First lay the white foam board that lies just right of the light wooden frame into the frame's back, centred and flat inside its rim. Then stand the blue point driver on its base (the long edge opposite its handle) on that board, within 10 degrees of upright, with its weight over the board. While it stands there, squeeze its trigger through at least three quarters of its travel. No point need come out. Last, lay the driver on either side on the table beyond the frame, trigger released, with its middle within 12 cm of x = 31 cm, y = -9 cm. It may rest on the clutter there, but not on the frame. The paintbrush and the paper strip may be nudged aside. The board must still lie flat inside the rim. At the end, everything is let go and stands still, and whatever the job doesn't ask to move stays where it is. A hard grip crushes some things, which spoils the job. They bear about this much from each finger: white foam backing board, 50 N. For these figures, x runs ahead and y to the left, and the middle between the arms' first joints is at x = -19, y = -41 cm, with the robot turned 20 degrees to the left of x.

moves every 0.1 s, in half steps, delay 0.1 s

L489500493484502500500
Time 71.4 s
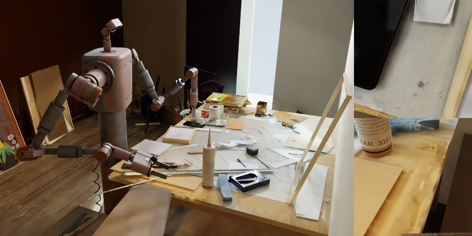C520 R486694592593536491490501400078e334669594 L524695796501600499491499400078e462676809

L483496488468502497500
L478494486461502496500
L477494486460502498500
L478494486462502498500
L478494486462502498500
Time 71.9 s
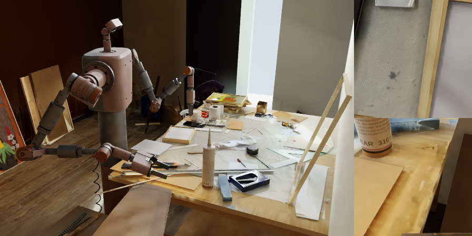C520 R486694592593536491490501400078e334669594 L518695792502595468486468406078e457679807

L478494486460502498500
L479494488462500498500
L478496486466500497500
L477496486468500497500
L483496490476500498500
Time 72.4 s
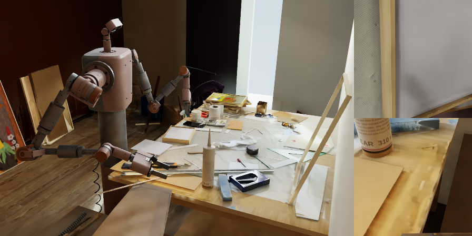C520 R486694592593536491490501400078e334669594 L512694788503579439482440422078e451682803

L481496490480498498500
L479496488479498496500
L477498488479498496500e470512499
L479498490482498498500e468512503
L479498490484498498500
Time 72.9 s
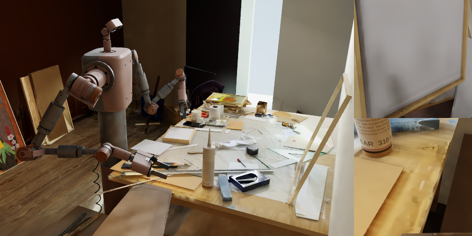C520 R486694592593536491490501400078e334669594 L505694785503567426481428434078e444685800

L479498490484496498500
L477498488486496497500
L477498488486496497500
L477498486485496495500e460512500
L487498493490498497500e469510511
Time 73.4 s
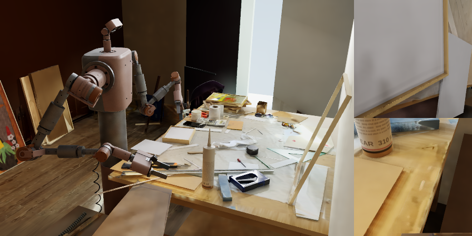C520 R486694592593536491490501400078e334669594 L499694781507556418480420443078e437687797

L485500493492498499500
L481498490490496497500
L477498488488496497500
L477498488488496497500e458508502
L477498488490496497500e452508507
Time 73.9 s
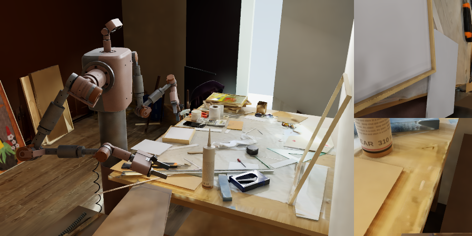C520 R486694592593536491490501400078e334669594 L493694779510549413479416450078e429689795

L475500490490496497500
L483500494492496499500
L483498492492496499500
L481498490490496497500e454504505
L477500488490496497500e445504510
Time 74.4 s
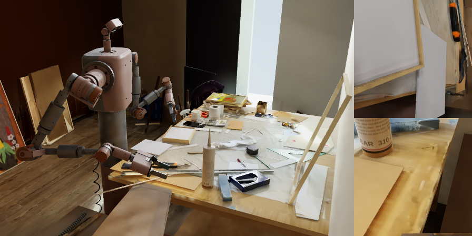C520 R486694592593536491490501400078e334669594 L488694776514541410478412457078e419690794

L475500490492496497500
L477500490492496497500
L477500488490494497500
L477498488490494497500e444498506
L481498492492496499500e446498520
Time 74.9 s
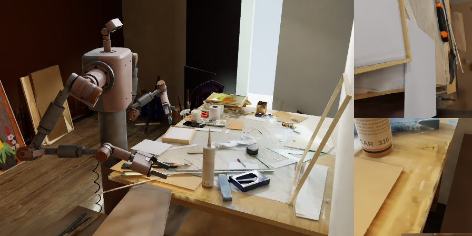C520 R486694592593536491490501400078e334669594 L481694773518533407477410463078e407690792

L479502492494498499500
L479500490492496497500
L477498488490494497500e448492501
L477500490492494499500e441492510
L473502491492496499500
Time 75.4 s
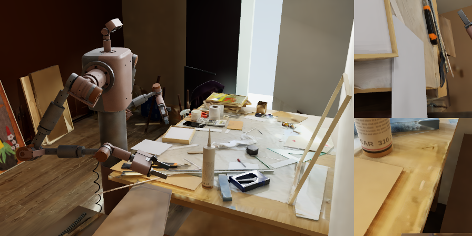C520 R486694592593536491490501400078e334669594 L475694770521526406476408469078e394689793

L475500488492496497500
L477500490492496497500e448488505
L481500492492496499500e446486520
L477502490492494499500
L477502488494494497500
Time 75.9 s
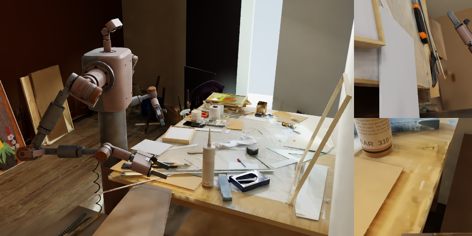C520 R486694592593536491490501400078e334669594 L468695767525519405473407474078e381685794

L477500488494492497500e444480506
L479500488494492499500e438476518
L473504489494494499500
L475502488494494497500
L479500490494494499500e449474511
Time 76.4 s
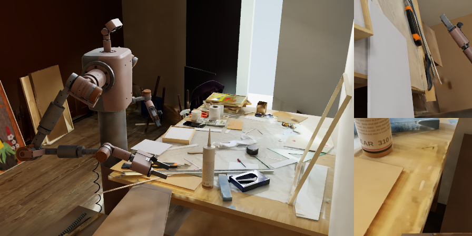C520 R486694592593536491490501400078e334669594 L461695763530513406471407478078e369680793

L487500493496494498500e451476535
L481504492496494498500
L479504490496492498500
L479504488498490498500e450468505
L479502488498490498500e445462518
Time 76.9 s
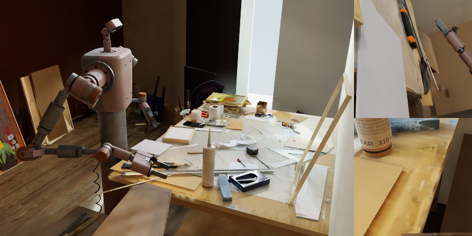C520 R486694592593536491490501400078e334669594 L457696761537509408470407478078e358673793

L475504488496492498500
L477504488498492496500
L481504490498490498500e461466510
L481504490498490498500e454460521
L477506488500490498500
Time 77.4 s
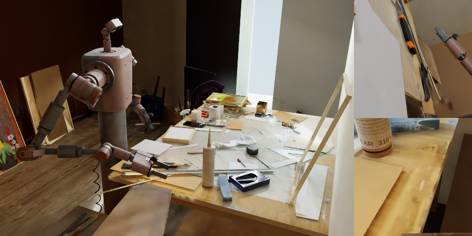C520 R486694592593536491490501400078e334669594 L450697757544506410468408478078e347664793

L479506488500488498500
L479504488500486498500e462458498
L479504488500486498500e459454514
L475506486498490500500
L485504491498492500500
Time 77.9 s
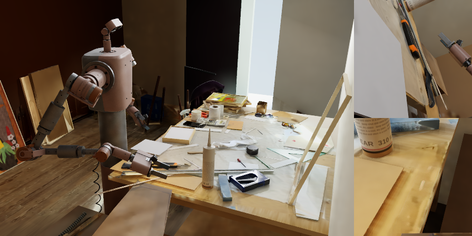C520 R486694592593536491490501400078e334669594 L444698754553505415467409474078e337654792

L487506493500490500500e475468511
L483506490504486500500e467458513
L475508486502486502500
L477506488502486500500
L481506490502488500500e478462500
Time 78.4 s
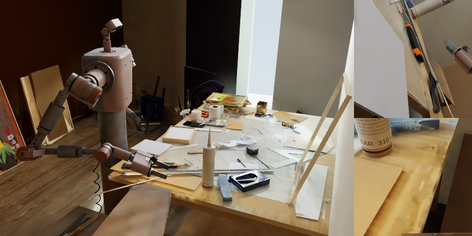C520 R486694592593536491490501400078e334669594 L439699751562506422469411468078e331644790

L487504493500490500500e479470528
L485504493502490502500
L485506493504488504500
L487506495504488504500e482466506
L490504497504490504500e483470526
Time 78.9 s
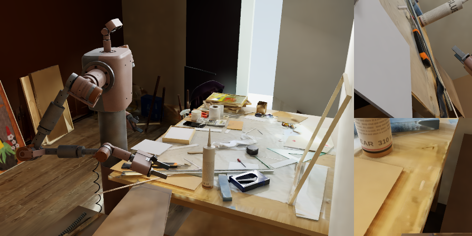C520 R486694592593536491490501400078e334669594 L435700749570509429473412462078e327636788

L487502495502492504500
L489504495502492502500
L492504497502492502500e490482519
L496504498502494502500e490488543
L494502499500496502500
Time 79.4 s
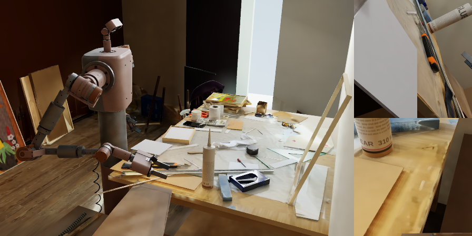C520 R486694592593536491490501400078e334669594 L433701747574512434476413457078e324630791

L494502499502494502500
L496504498502494502500e494486525
L496504498502494502500e494490541
L494504499500496504500
L496502498500496502500
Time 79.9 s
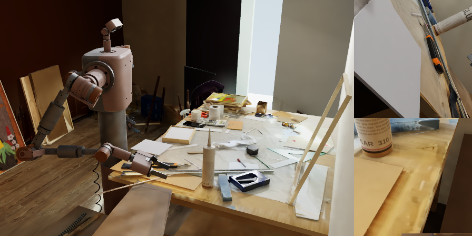C520 R486694592593536491490501400078e334669594 L431701747577514437479413455078e322627797

L498502500502496502500
L498504500502496502500e498496540
L498504500502496502500e499498552
L496502498500496502500
L496502500
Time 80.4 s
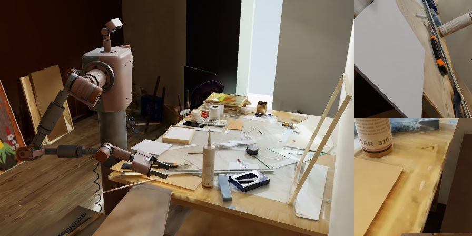C520 R486694592593536491490501400078e334669594 L430701746579516440481414452078e322625802

L498504500500496502500e501500530
L498504500e502500540
L496504498500498504500
L496504500502496502500
L496502500e500500520
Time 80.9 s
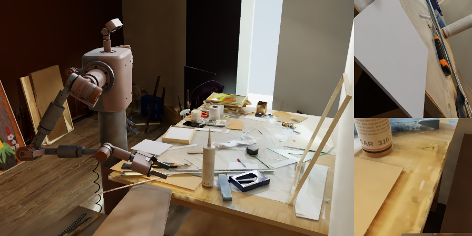C520 R486694592593536491490501400078e334669594 L429702746580518443484415450078e321624806

L500502502500496502500e504504536
hold
hold
hold
hold
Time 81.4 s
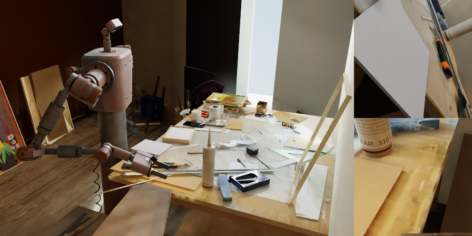C520 R486694592593536491490501400078e334669594 L429701746581519444485415450078e322625808

hold
L501510492492498501495
L501520486484496502495
L502522482482496502494
L502522482482496504494e516540515
L502522484482496504494e518540520
L500522482482496504494
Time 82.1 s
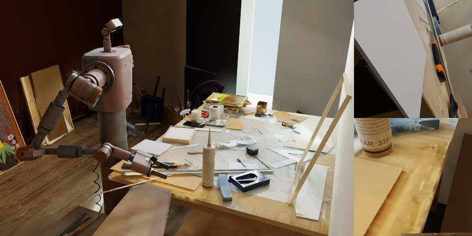C520 R486694592593536491490501400078e334669594 L428707742582513445489408463067e324632807

L500522482482496502494
L500522482482494502494
L502524482482494504494
L502524482480496504494e517536492
L502522482480496502494e519536492
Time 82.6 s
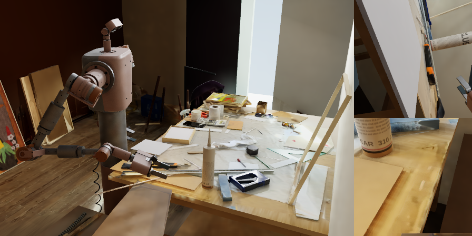C520 R486694592593536491490501400078e334669594 L428713737585506447493403478057e328641804

L502522484482496504494
L504522483484496504494
L506520481484496502494
L506518483484496502494
L505514487488496501494
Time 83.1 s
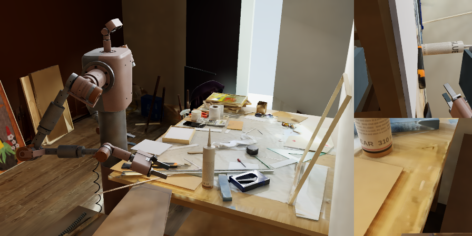C520 R486694592593536491490501400078e334669594 L429718733586500449496400493047e332648801

L507510487492498501494
L511508487494498503494
L511508489494498503494
L509508491494498501494
L511504491496498500494
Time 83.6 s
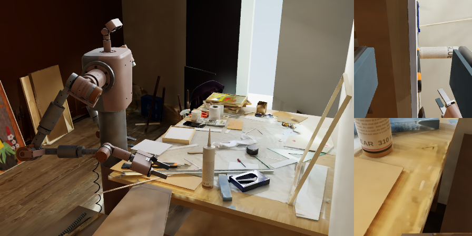C520 R486694592593536491490501400078e334669594 L431721730587498451498400499036e335652798

L513502493498500500494
L511500493500500500494
L510500495500500500494e503502488
L510500495500500500494
L508500497500500498494
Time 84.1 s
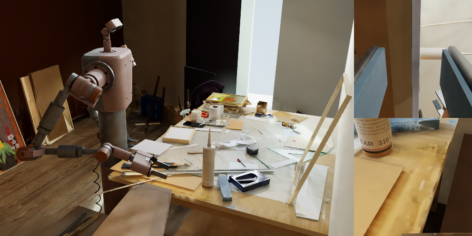C520 R486694592593536491490501400078e334669594 L433720728587498451498400501026e336654796

L506500497500500500495
L506502497500500500494
L506500497500500500494
L508500497
L506500497
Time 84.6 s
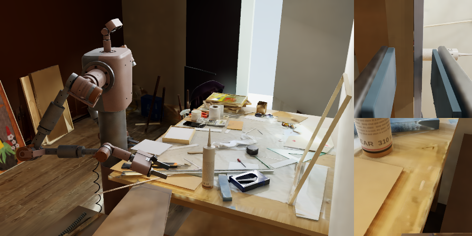C520 R486694592593536491490501400078e334669594 L435721727587498451498400501017e337655796

L506500497
L506500497
L506500497
L504500498
L504500498
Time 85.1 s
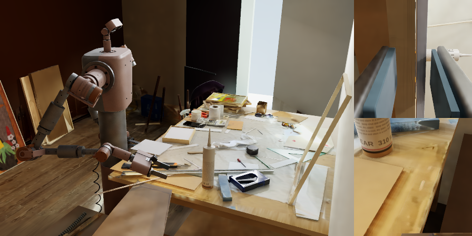C520 R486694592593536491490501400078e334669594 L436721727587498451498400501017e337655795

L506500497
L506498497
L506498497
L506500497
L504500498
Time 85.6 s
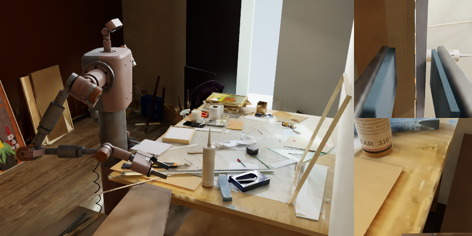C520 R486694592593536491490501400078e334669594 L437721726587498451498400501017e337655795

L502500500500500500495
L500500500500500500495
L500500500500500500495
L500500500500500500495
hold
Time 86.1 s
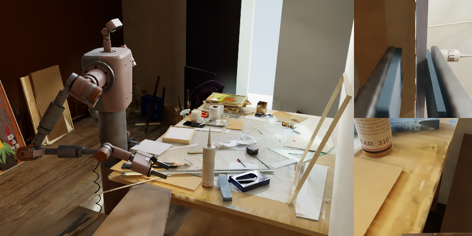C520 R486694592593536491490501400078e334669594 L437721726587498451498400501008e337656795

hold
hold
hold
L500500500500500500495
L502500500500500500495
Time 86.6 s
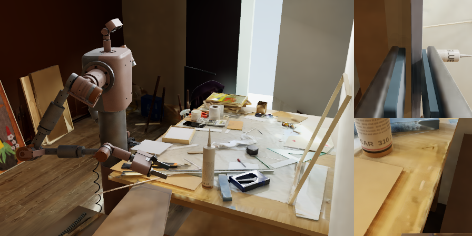C520 R486694592593536491490501400078e334669594 L437721726587498451498400501004e337656795

hold
hold
hold
L500500500500500500507
hold
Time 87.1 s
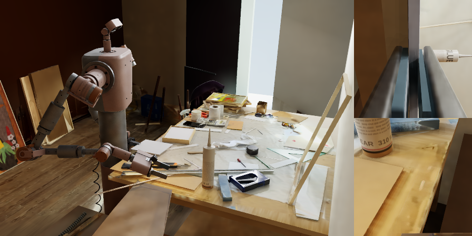C520 R486694592593536491490501400078e334669594 L437720726587497451498400501004e337656795

hold
hold
L498488502
L499476506
L499472506500502500500
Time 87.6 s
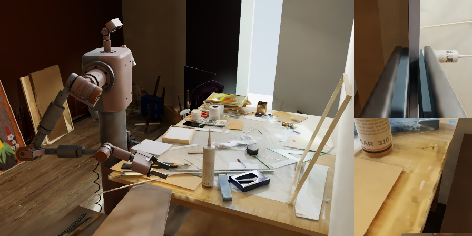C520 R486694592593536491490501400078e334669594 L438719727587498451498400501004e337655796

L499470506
L497470506500504498500
L497470506
L499470506
L498474504500502500500
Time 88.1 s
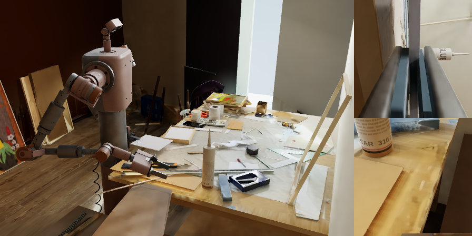C520 R486694592593536491490501400078e334669594 L437711728586497449497400501004e334651801

L505480510500506502500
L512482517500510502500
L514482519502512500500
L514482519502512500500
L514482519502512500500e506500542
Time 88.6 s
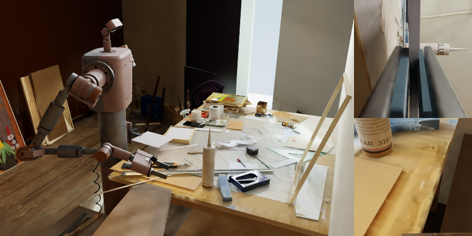C520 R486694592593536491490501400078e334669594 L440707732582500443500400500004e334649810

L514484515502510500500e505500532
L516488517502510498500
L516492518500512500500
L518492520502512500500
L518490520502512500500e521508548
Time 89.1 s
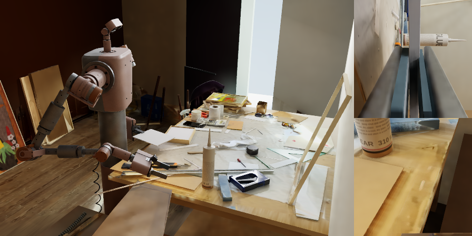C520 R486694592593536491490501400078e334669594 L443705736576501435500400499004e337651822

L518492520502512500500e523506548
L520492520504512500500
L514494515502510500500
L514492515502510500500
L516494517502510500500
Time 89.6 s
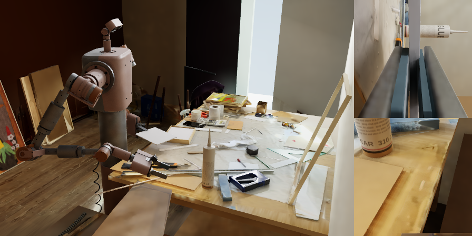C520 R486694592593536491490501400078e334669594 L447704741569503428502400498004e345653836

L518492518502512500500
L518492520502514500500
L518490520502514500500
L520492520502512500500e539500546
L514494515502508500500e525500528
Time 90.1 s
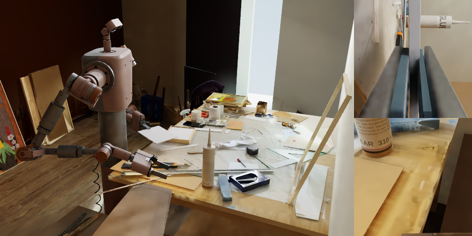C520 R486694592593536491490501400078e334669594 L452702746561504421503400497004e355653849

L514494515502508500500
L516492517502510500500
L520492520504512500500
L520492520502512502500
L518492520502510500500
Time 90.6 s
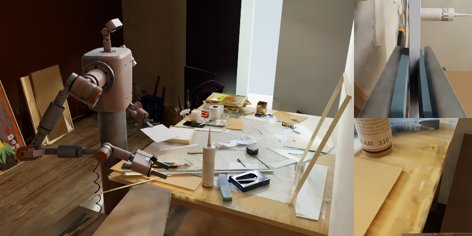C520 R486694592593536491490501400078e334669594 L456701750553507416504400494004e364652859

L518492520504510500500e540490536
L516492517502510502500
L516492517504510500500
L518492518504508500500
L518492520504508500500
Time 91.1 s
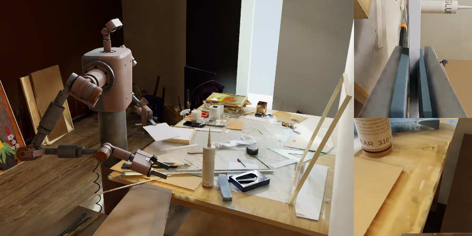C520 R486694592593536491490501400078e334669594 L461699755546510412504400491004e375649869

L518492520504510502500
L518492520504510502500
L518492518504508502500e532484523
L518492520504508502500e528484519
L511494513504506498500
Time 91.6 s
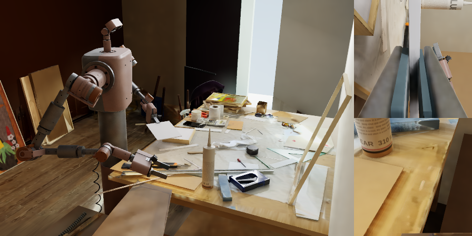C520 R486694592593536491490501400078e334669594 L466698760540514410506401487004e385645876

L511494513504506500500
L516494517504506502500
L518492520506508501500
L518492520506508501500
L518492520506508501500e528480515
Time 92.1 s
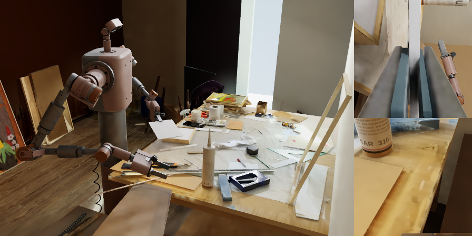C520 R486694592593536491490501400078e334669594 L470696765535519408506402482004e392640881

L518492518506508501500e523482512
L518492520506508499500
L514492517504506500500
L514494515504504500500
L518494518506506501500
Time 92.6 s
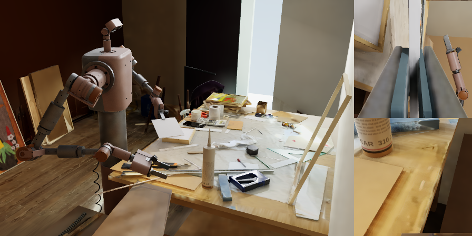C520 R486694592593536491490501400078e334669594 L474695769530523407506403478004e399634885

L518492520506506501500
L518492520506506501500
L518492520506506501500
L518492520506506501500
L518492520506506501500
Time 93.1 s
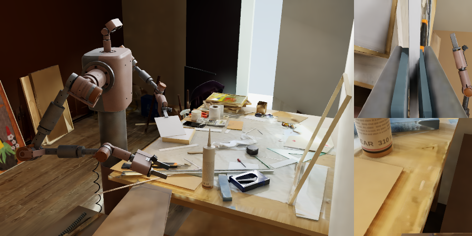C520 R486694592593536491490501400078e334669594 L479693775525529407507404472004e406628888

L516494518506506501500e517486504
L509496511e504498500
L509496511504504500500
L511496513504504502500
L513494513504504500500
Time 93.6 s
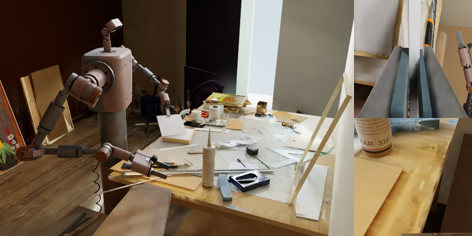C520 R486694592593536491490501400078e334669594 L482692778521533408507406468004e410625889

L511494513504504500500
L509496511504504502500
L509496509
L507496509502504500500e504498500
L507496509502504500500
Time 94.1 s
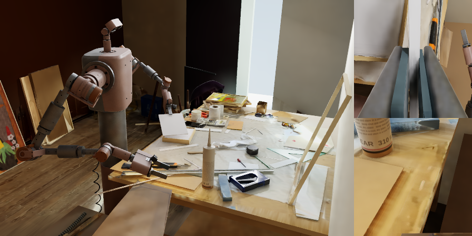C520 R486694592593536491490501400078e334669594 L485691781518536408507407465004e414621890

L507496507504502500500
L505498506
L505498508502502502500
L505498506
L505498506
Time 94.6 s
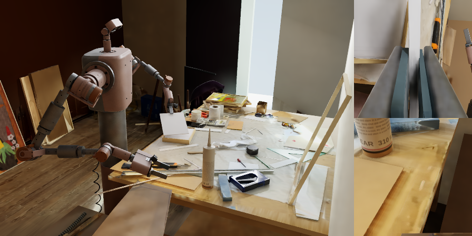C520 R486694592593536491490501400078e334669594 L486690783517538409507408463004e415620890

L504498504502502500500
L502498504
L502498504
L502498504
L502498504500502502500
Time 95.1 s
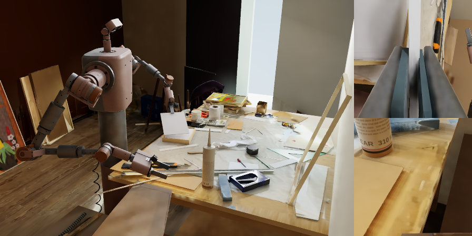C520 R486694592593536491490501400078e334669594 L488690784516539409506408462004e416619890

hold
L502500504502502500500
L502498504
hold
L500498502
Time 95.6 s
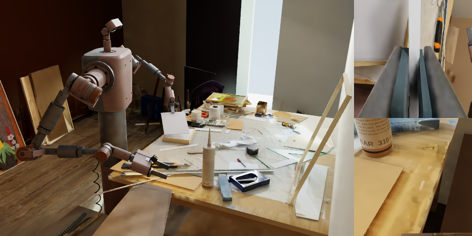C520 R486694592593536491490501400078e334669594 L488689785515540409506408461004e418618890

L502500504502502502500
L502500504
Le498506498
Le494508499
hold
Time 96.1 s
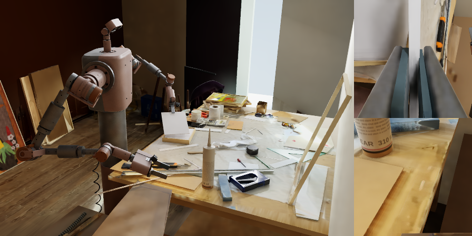C520 R486694592593536491490501400078e334669594 L489689786514541410506409460004e419617890

hold
hold
L508508495504504502500
L515516492508508501500
L517518492510508501500
L521508490508512501500
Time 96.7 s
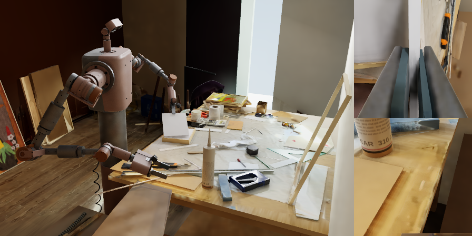C520 R486694592593536491490501400078e334669594 L491692784510545411505411456004e426617890

L525500485506518499500
L526496483502518498500
L522496484500514498500
L522496484502514500500
L524496483502518500500
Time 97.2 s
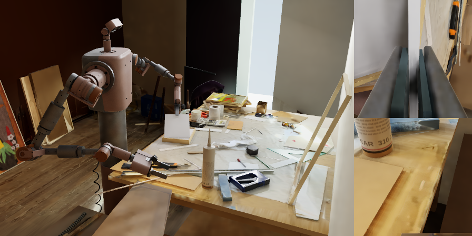C520 R486694592593536491490501400078e334669594 L496692781497548412499412452004e435623887

L526496481502518498500
L522494482500514498500
L520496482500514500500
L522498482502516500500
L524498479502518498500
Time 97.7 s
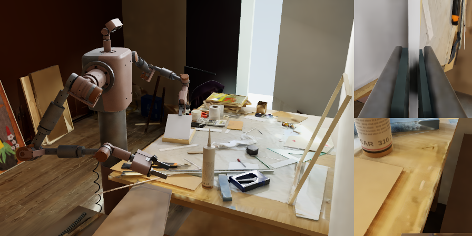C520 R486694592593536491490501400078e334669594 L501691777484549414492413452004e443633881

L515496486500510498500
L507498485500504500500
L500500484
L499504490504502500514
L500508498508502497512
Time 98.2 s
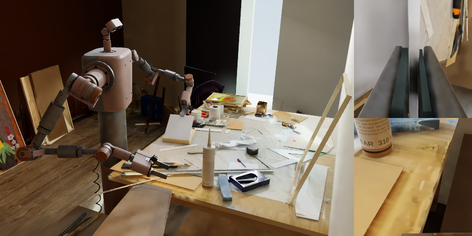C520 R486694592593536491490501400078e334669594 L503691774479550416489414451013e449637877

L500516504512500497513
L503524508514500497509
L503526510512500497500
L501526508510500497500
L501528508510500497500
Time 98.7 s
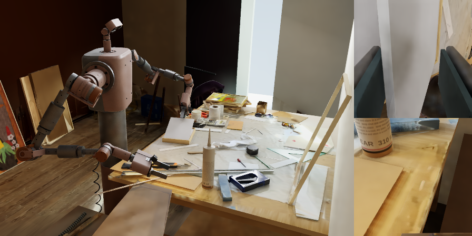C520 R486694592593536491490501400078e334669594 L503697775481559421486419443026e450636877

L503528510510500499500
L503526510508500499500
L503518506
L500516504504500500500
L500520504504500498500
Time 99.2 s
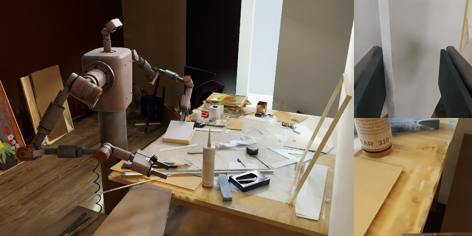C520 R486694592593536491490501400078e334669594 L504703777482564425485423438026e450636876

L500520504504500498500
L500518504
L500516502504500500500
L500514502
L500512502e497514494
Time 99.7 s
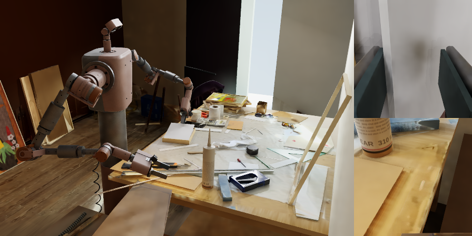C520 R486694592593536491490501400078e334669594 L504707778482566427485425435026e450637876

L502512502e497516492
L502510502
L500510502
L500508502
L501500506
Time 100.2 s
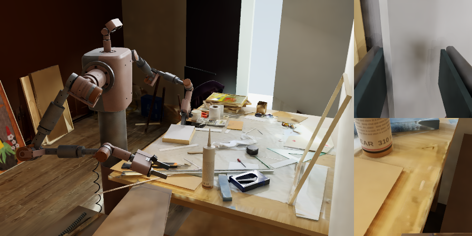C520 R486694592593536491490501400078e334669594 L505709778483566427485425436026e450639875

L503494512
L504490516
L504488518
L503494510
hold
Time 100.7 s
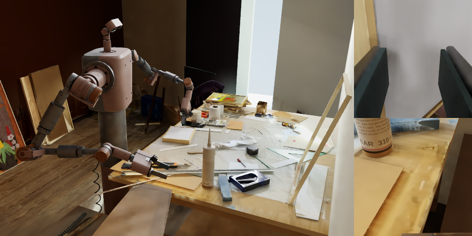C520 R486694592593536491490501400078e334669594 L505708782483566427485425435026e450638876

hold
hold
L501490508500502500526
L503482514500500500526
L508476517500500498508
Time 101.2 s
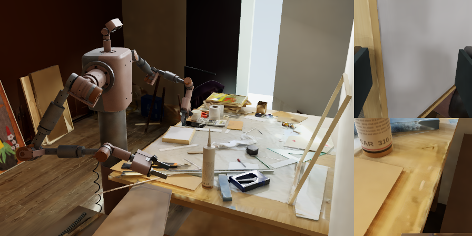C520 R486694592593536491490501400078e334669594 L505706783482566427485425436052e449637876

L506478519
L506478518498500498500
L506476518
L504476520
L503482514
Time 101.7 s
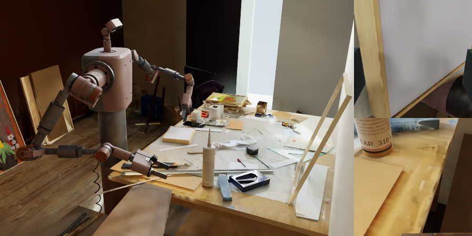C520 R486694592593536491490501400078e334669594 L507700788483566427484425436052e448633879

L505484514498498496513
L508482517495498494513
L508480521495498494500
L508480521495498494500
L506480521495498494500
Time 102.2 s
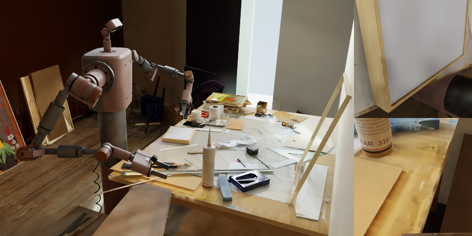C520 R486694592593536491490501400078e334669594 L508695792486564424480423439065e446629881

L506480521495500494500
L508480519495500494500
L508484515
L506484516498498496513
L506482518495498494513
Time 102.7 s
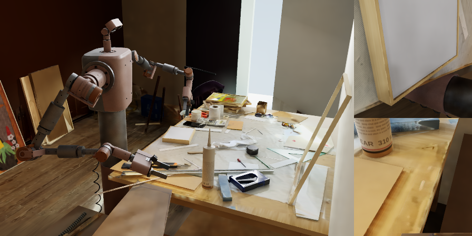C520 R486694592593536491490501400078e334669594 L510690796490561422477422442075e443626883

L506482521495498494500e483496508
L508480521495498494500e484498506
L508480519495498492500
L506482519495498494500
L506482521495500494500
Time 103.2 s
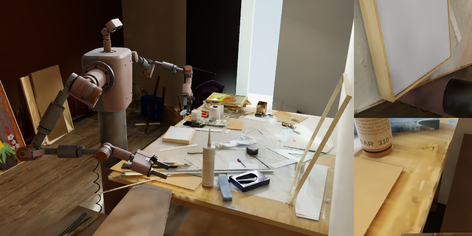C520 R486694592593536491490501400078e334669594 L512685801494558419473421445078e440624885

L506484516
L503492508
hold
hold
hold
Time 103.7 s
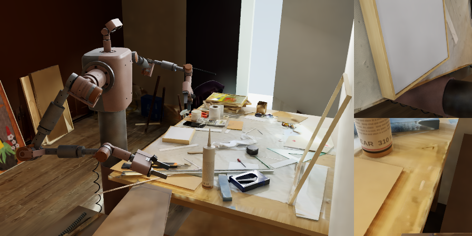C520 R486694592593536491490501400078e337670591 L513683803495557418471421446078e439622886

R525498485499494506500
R551494471497488512500
R562488460495488515500
R543490471497492508500
R544490473497492508500
R553494467497488512500
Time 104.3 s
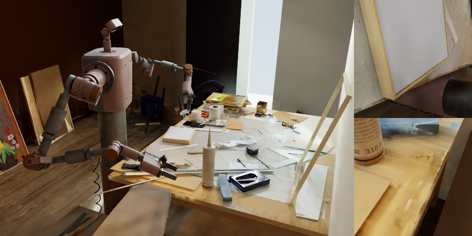C520 R497693586588547499500499400078e351674574 L513683803495557418471421446078e439622886

R562488462497486512500
R544488473497492508500
R544492473497492510500
R553494469497488512500
R564488459497486514500
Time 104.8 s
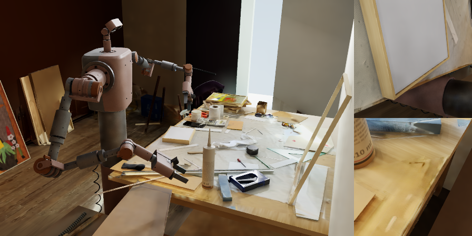C520 R510692578583556507510497401078e370673558 L513683803495557418471421446078e439622886

R543492471497492510500
R544490473497492508500e564494477
R553494470497488512500
R565490463499488514500
R542492476499494508500
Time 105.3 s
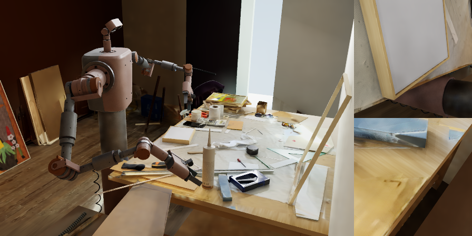C520 R523690569575565514521496402078e390670549 L513683803495557418471421446078e439622886

R545492483499494508500
R557494484497488514500
R562490482499488512500
R565490491499490512500
R568494499497490514500
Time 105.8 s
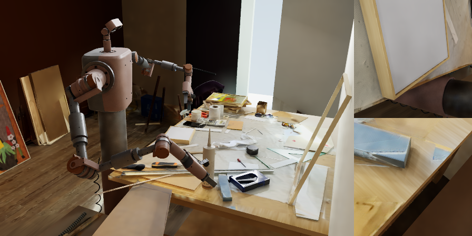C520 R536690565565574518530497405078e411666548 L513683803495557418471421446078e439622886

R554494501499492510500
R556492512499492508500
R563496522499490510500
R553494523499492508500
R547496531499494506500
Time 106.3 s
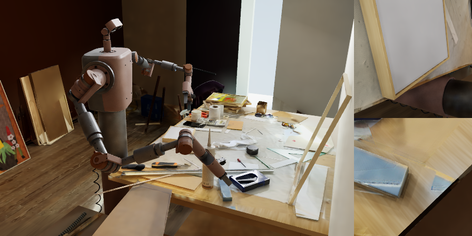C520 R551688568557579522538498407078e432661552 L513683803495557418471421446078e439622886

R552500541499494506500
R550500541499494506500
R547498548499494506500
R546500554499496506500
R548500559501496506500
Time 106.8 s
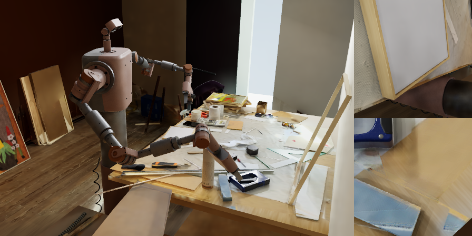C520 R563688579552582523542499409078e447657560 L513683803495557418471421446078e439622886

R530500537
R528500537498496502500
R537500549498496502500e543488550
R542498558500496504500e550484557
R530500541
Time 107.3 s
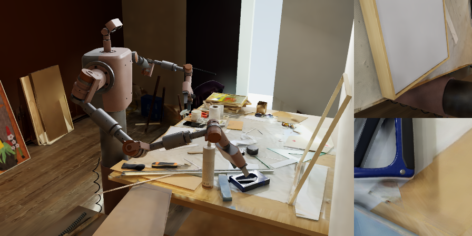C520 R572689591548584524545500411078e458653570 L513683803495557418471421446078e439622886

R526500534500498502500
R523500532498496502500
R521498530
R519500524
R514500519500498502500e517492528
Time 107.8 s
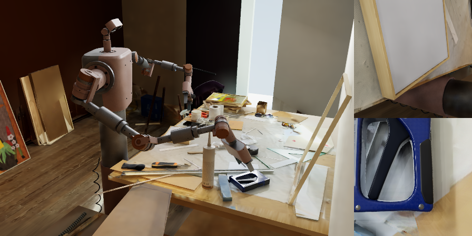C520 R578689598546585525546501411078e464649577 L513683803495557418471421446078e439622886

R512500515e517492528
R509498513
R507500511
R507500509
R509500509
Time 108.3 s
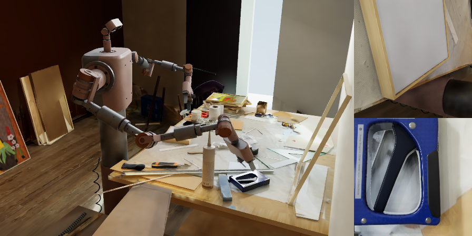C520 R580689601545586525547501412078e467647581 L513683803495557418471421446078e439622886

R507500509498500502500
R505500508
R502500504
Re501502510
Re501502510
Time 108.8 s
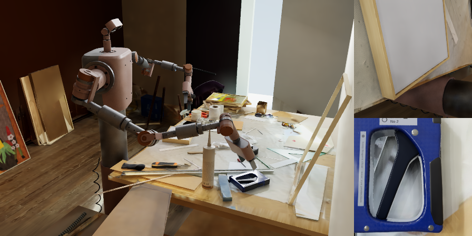C520 R582689602545586524547500412078e469646583 L513683803495557418471421446078e439622886

hold
hold
hold
hold
hold
R497528490504500496482
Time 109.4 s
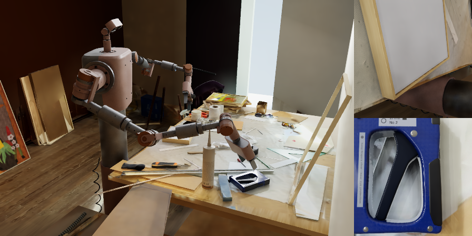C520 R582688602545586524547501412078e468648583 L513683803495557418471421446078e439622886

R496556482507500491482
R492572481509500491494
R493546489506500495500
R495546488506502495481
R497558486507500493481
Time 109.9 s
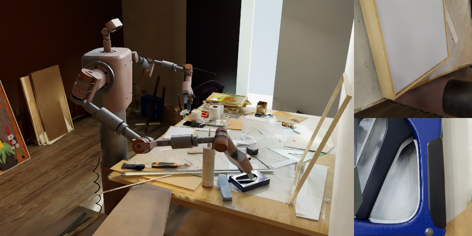C520 R581701600551581530548502412048e462654582 L513683803495557418471421446078e439622886

R495558486508500495494
R499552492506502497495
R508542499504502498495
R506528501
R509522507
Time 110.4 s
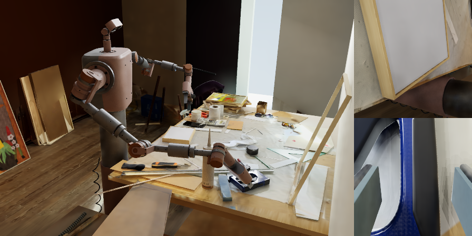C520 R581714597553579532547504412039e460657583 L513683803495557418471421446078e439622886

R513520509e512494521
R511516509
R507508507
R507506505500500500493
R506508503500500498493
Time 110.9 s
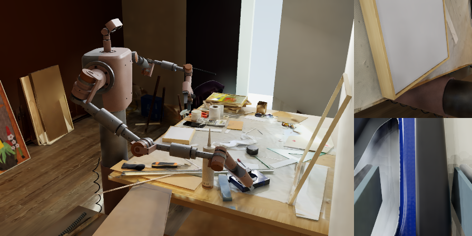C520 R583717599553578532547504412034e462656585 L513683803495557418471421446078e439622886

R506508503
R506510503
R507510505
R507508505
R502506504
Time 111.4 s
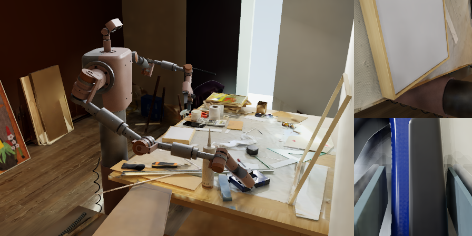C520 R586718600554577533547504412032e463655586 L513683803495557418471421446078e439622886

R500500500
R500500500
R500504502
hold
hold
R498502500500500500468
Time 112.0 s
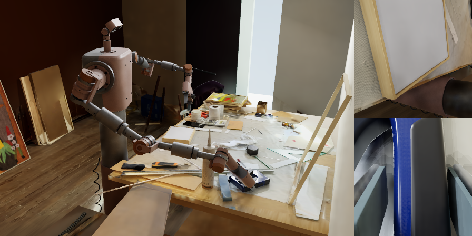C520 R586718600554577533547504412032e464655587 L513683803495557418471421446078e439622886

R498502500500500500468
R500500500500500500477
R500500500500500500477
R500502500500500500477
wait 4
R503470508
R507440513
R508430517
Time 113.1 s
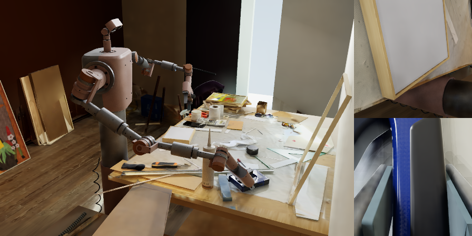C520 R584716601552579532548504412024e464654587 L513683803495557418471421446078e439622886

R516416518
R512410521
R508410523
R505404528500498496490
R501400532
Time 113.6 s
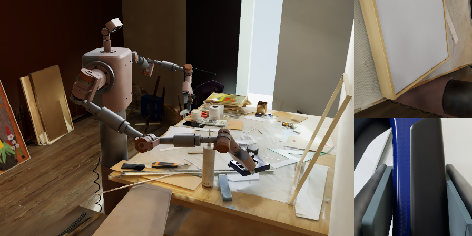C520 R586695606552579532548504412024e466652587 L513683803495557418471421446078e439622886

R496396537499500494490
R492392541499498494490e512490523
R485398548497496492490e509496527
R481406554499496490490
R476430557497494488490
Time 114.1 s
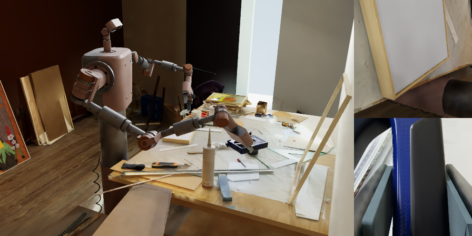C520 R582671617555577532550500413024e467651591 L513683803495557418471421446078e439622886

R471450555495494486490
R475464547497494488490
R473476549497492488490
R465482556494492484490
R463486556494492484490e471540531
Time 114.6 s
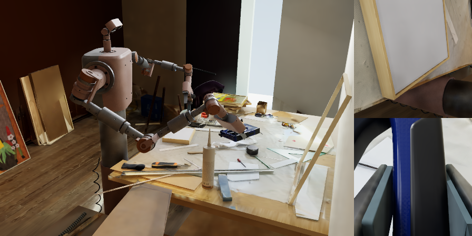C520 R575663631561573532555489417024e463657595 L513683803495557418471421446078e439622886

R464492558494490484490e469542531
R462494560494490482490
R458496563494490482490
R474496539497494488490
R476496539497494488490
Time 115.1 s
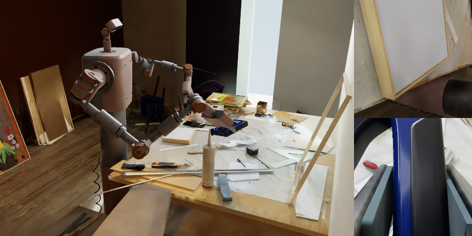C520 R565663645567566534560478424024e455667600 L513683803495557418471421446078e439622886

R467496552494492484490
R458500563494488482490
R474498541497492488490
R478498536497494488490
R469498551494492482490
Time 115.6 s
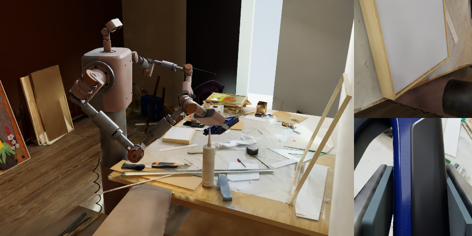C520 R558663655572560535562466429024e447673603 L513683803495557418471421446078e439622886

R460500562494490481490
R460504564494488482490
R462504562492488481490
R464504560492488481490
R464504560494488481490
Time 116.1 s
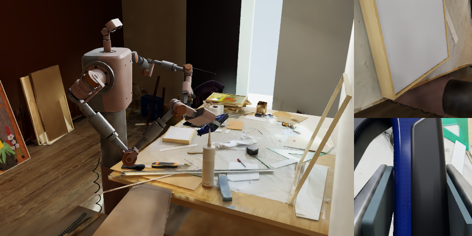C520 R548665671577550539562450440024e438680605 L513683803495557418471421446078e439622886

R462506564494488481490
R466506560494488481490
R464508560492488481490
R464508562492488481490
R466508560494488481490
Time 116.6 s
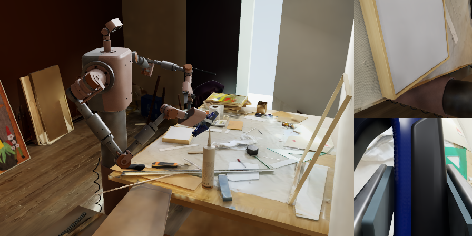C520 R539668686580539544559435452024e430684605 L513683803495557418471421446078e439622886

R466508560494488479490e479510492
R466510560492486479490e483508492
R466508560492486481490
R466508560494488481490
R466508562494488481490
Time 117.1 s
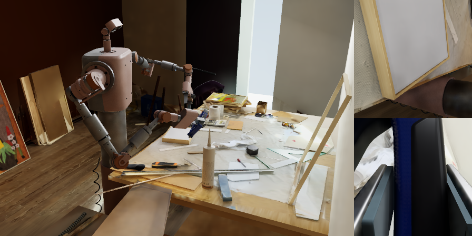C520 R531671701581528551550421464024e424687605 L513683803495557418471421446078e439622886

R466510558494488482490
R466508558492488481490
R466508562492486479490
R466508562494486481490
R466508560494488481490
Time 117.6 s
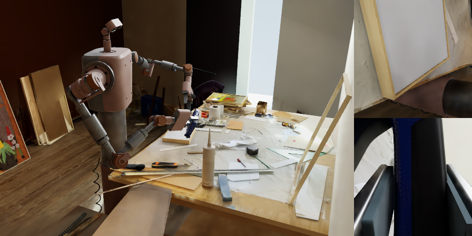C520 R522675717579518559539411476024e420688607 L513683803495557418471421446078e439622886

R464508562492488481490
R466508558492486481490e503500510
R466508560494486481490e505498510
R466508562492486479490
R466506560492488481490
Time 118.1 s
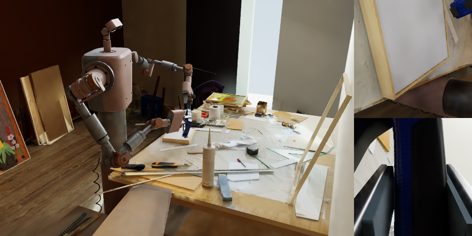C520 R514679732574510567524404488024e419688611 L513683803495557418471421446078e439622886

R466506560494488481490
R466508562494486481490
R467508554494488482490
R481500532497492490490
R485498528497494492490
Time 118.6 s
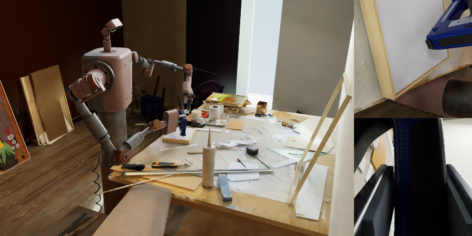C520 R506681744568504573510401496024e419688616 L513683803495557418471421446078e439622886

R485498530497494490490e496500519
R483500528497494490490
R486500523499494494490
R490498519499496494490
R491496515499496494490
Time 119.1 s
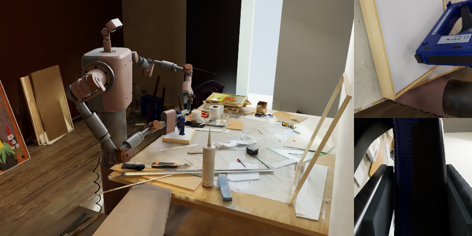C520 R503683750565502576502400501024e418688619 L513683803495557418471421446078e439622886

R493494513
R493494511502498496490
R493494511500498496490
R493496511500498498490
R495494511502496498490
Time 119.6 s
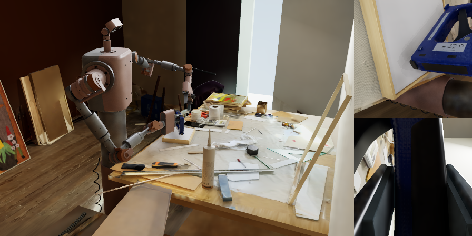C520 R501683753563501577500400502024e418688620 L513683803495557418471421446078e439622886

R497494506
R500494502
R500494502
R500492502
R500492500
R500494500
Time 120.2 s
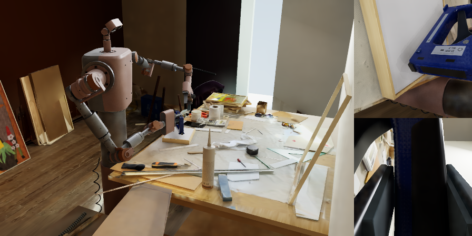C520 R501683754562500578499400501024e419688621 L513683803495557418471421446078e439622886

Re492502505
Re492502505
hold
hold
hold
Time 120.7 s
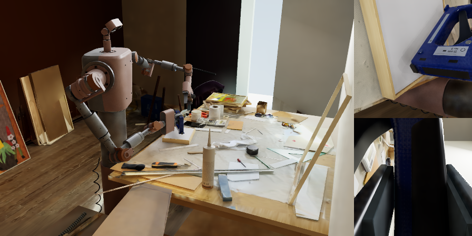C520 R501683754562500578499400501024e418688621 L513683803495557418471421446078e439622886

R502512498
R504522498500502500490
R504522498e475504513
R502516498502502500490
R502514498504502504490
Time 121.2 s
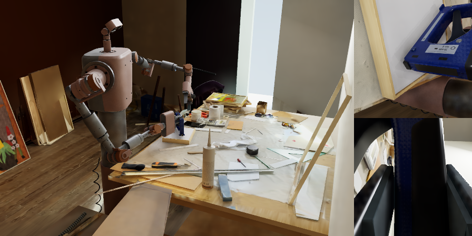C520 R501686753563499578498400501024e415688622 L513683803495557418471421446078e439622886

R502514498
R500510498
R500510500
R500510500
R502512500
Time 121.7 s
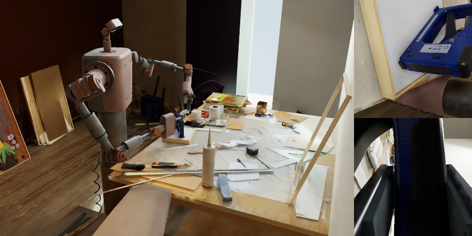C520 R501689753563499577499400500024e413689624 L513683803495557418471421446078e439622886

R500508500500500500517
R500504500500500500517
R500504498498502500509
R502506498
R500506498
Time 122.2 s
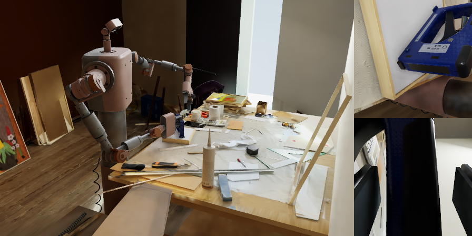C520 R501688754563498577499400499040e412689624 L513683803495557418471421446078e439622886

R500506498
R500504500
hold
hold
hold
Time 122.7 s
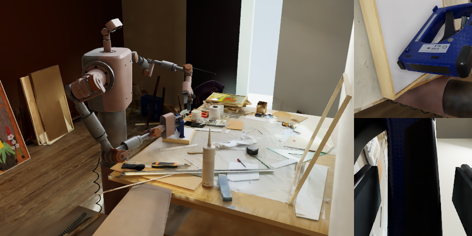C520 R501688754563498577498400499040e411689624 L513683803495557418471421446078e439622886

R483502496498498502505
R465502491496498504505
R461506492494498505510
R465510491494498505509
R479520496494498505519
R490530501494498505517
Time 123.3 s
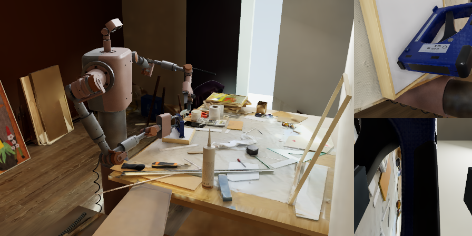C520 R494690752562504578502400503065e410690621 L513683803495557418471421446078e439622886

R503526506494498503512
R509520511496500502508
R516510518
R520502522
R516498517
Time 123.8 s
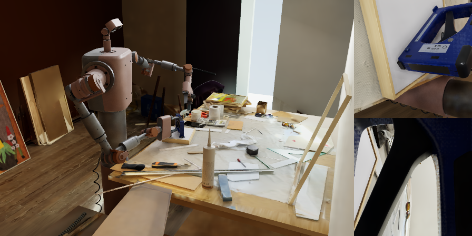C520 R496695755562508578505400506077e412689622 L513683803495557418471421446078e439622886

R513498513
R511500513
R511500513
R511498511
R507498507
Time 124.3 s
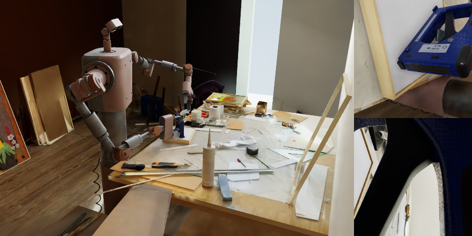C520 R499695758562508578504400507077e415688625 L513683803495557418471421446078e439622886

R502498504502498500486
R500498500502500500486
R500496500504500498487
R500494500506500495488
R502496500504500496484
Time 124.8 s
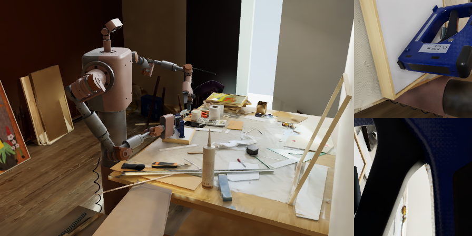C520 R499694758561504579502400503059e415688626 L513683803495557418471421446078e439622886

R500496500504500496487
R500496500506500495460
R500498500504500498460
R500500500502500502460
R500500500502500502460
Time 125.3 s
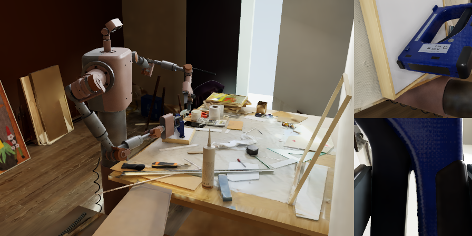C520 R499692759561499579498400501045e413688628 L513683803495557418471421446078e439622886

R500500500502500502460
hold
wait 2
R504472498501502506490
R506442497501502510490
R513440489501504514490
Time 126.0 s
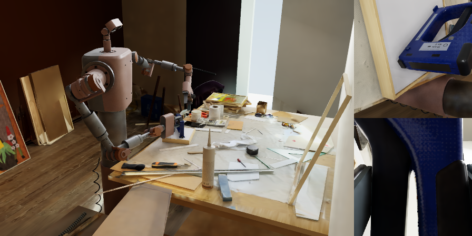C520 R501691757563505578505400502045e415688626 L513683803495557418471421446078e439622886

R517442484501504514490
R525466473500506522490
R534486462501506528490
R540496456499508532490
R542498456499508532490
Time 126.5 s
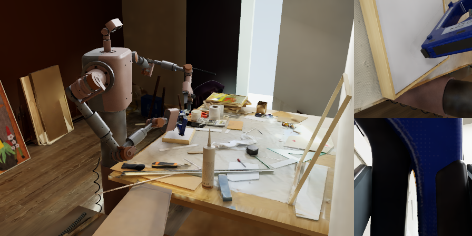C520 R508685749565521574531405500045e424686621 L513683803495557418471421446078e439622886

R542498456501508534490
R542498456501508532490
R544498453501508534490
R544498455501510534490
R542500458501510532490
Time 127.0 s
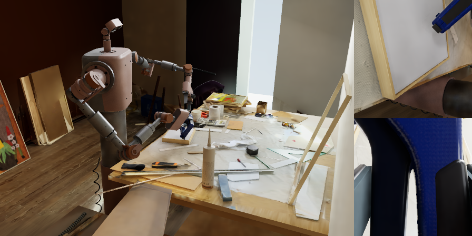C520 R518688737560541568561421494045e434682618 L513683803495557418471421446078e439622886

R542502458501508534490e555472486
R540504462501508534490e561466484
R542504462499508532490
R539508468499508534490
R537510472502508536490
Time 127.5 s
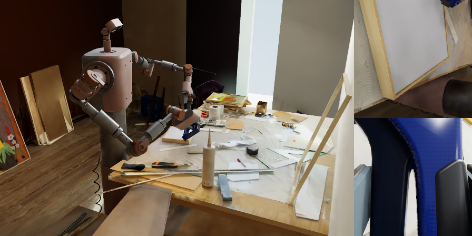C520 R527691727549560563583446487045e446675617 L513683803495557418471421446078e439622886

R534514476501508534490
R532518479501508534490e550460499
R533520485501508534490e552456501
R533522485499506534490
R529526487502506536490
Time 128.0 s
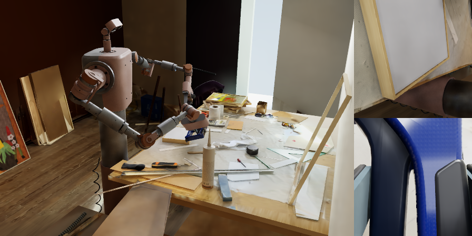C520 R534698721531573560595477479045e456666619 L513683803495557418471421446078e439622886

R529524489502508536490
R523528492501508528490
R520532496502504522490
R510538499501500512490
R506536501
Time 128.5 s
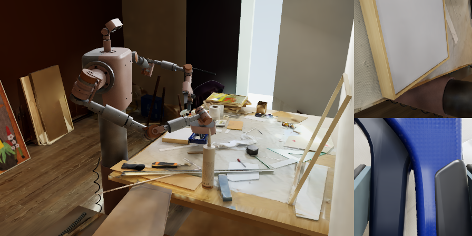C520 R539707719516579559596500473045e462659625 L513683803495557418471421446078e439622886

R502528504500500500490
R500522502
R500516502
R500514502
R500510504
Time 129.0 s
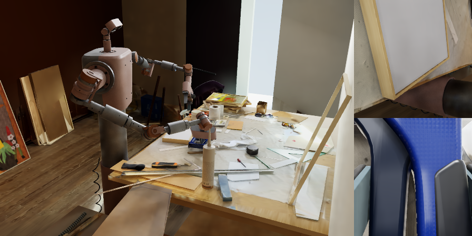C520 R539714719516579559596501472045e461660626 L513683803495557418471421446078e439622886

R500508504e505496493
R500508504e505496491
R502508502
R502508502
R500506502
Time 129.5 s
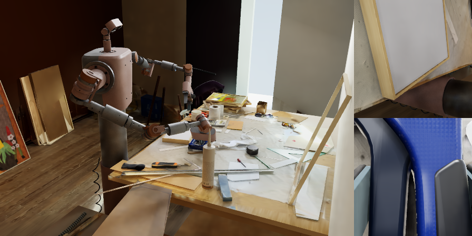C520 R540716719516579560596501473045e461660626 L513683803495557418471421446078e439622886

R500500500
hold
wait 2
R500500502502498498514
R498500502500498500507
R494500503500498500511
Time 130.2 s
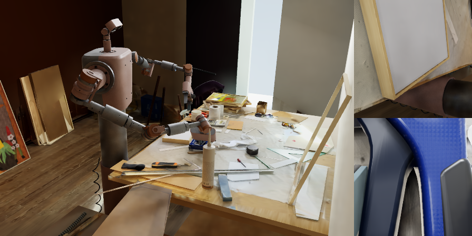C520 R539716720516578560596501473058e461660626 L513683803495557418471421446078e439622886

R490500503
R490500503500500500517
R492500503500500500515
R496500500
hold
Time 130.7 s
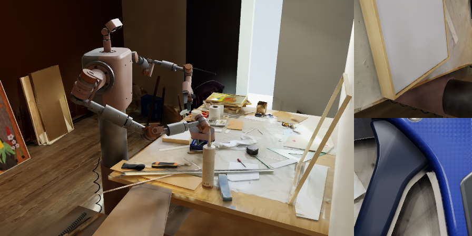C520 R538715721516578561596501473078e461661625 L513683803495557418471421446078e439622886

R497480494
R497456490
R496442484
R496436480
R495428470
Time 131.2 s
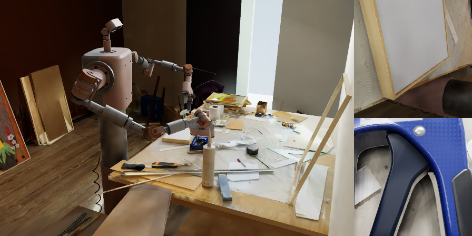C520 R536705718516578561596502473078e462660621 L513683803495557418471421446078e439622886

R492420465
R492418461
R492416459
R495450474
R499486492
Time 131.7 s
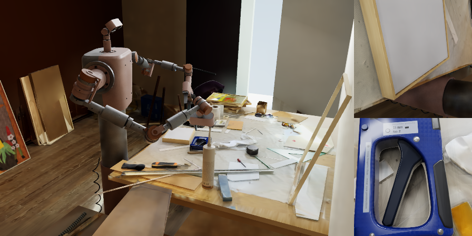C520 R535685709517577561596500473078e465658614 L513683803495557418471421446078e439622886

hold
hold
hold
hold
hold
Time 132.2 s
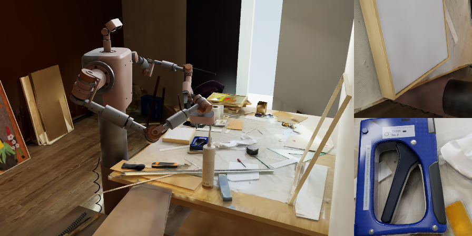C520 R535685709517578561596500473078e465657613 L513683803495557418471421446078e439622886

hold
hold
hold
hold
hold
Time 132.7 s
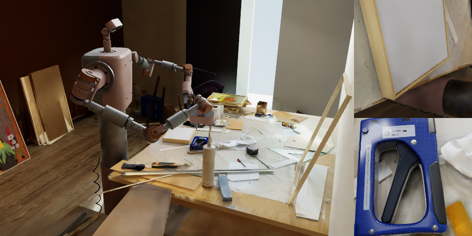C520 R535685709517578561596501473078e465657613 L513683803495557418471421446078e439622886

hold
hold
hold
hold
hold
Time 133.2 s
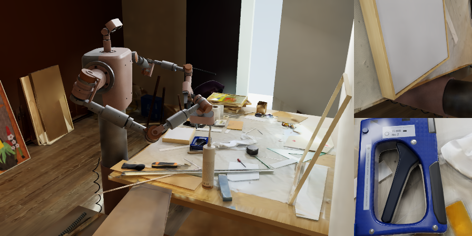C520 R535685709517578561596500473078e465657613 L513683803495557418471421446078e439622886

done
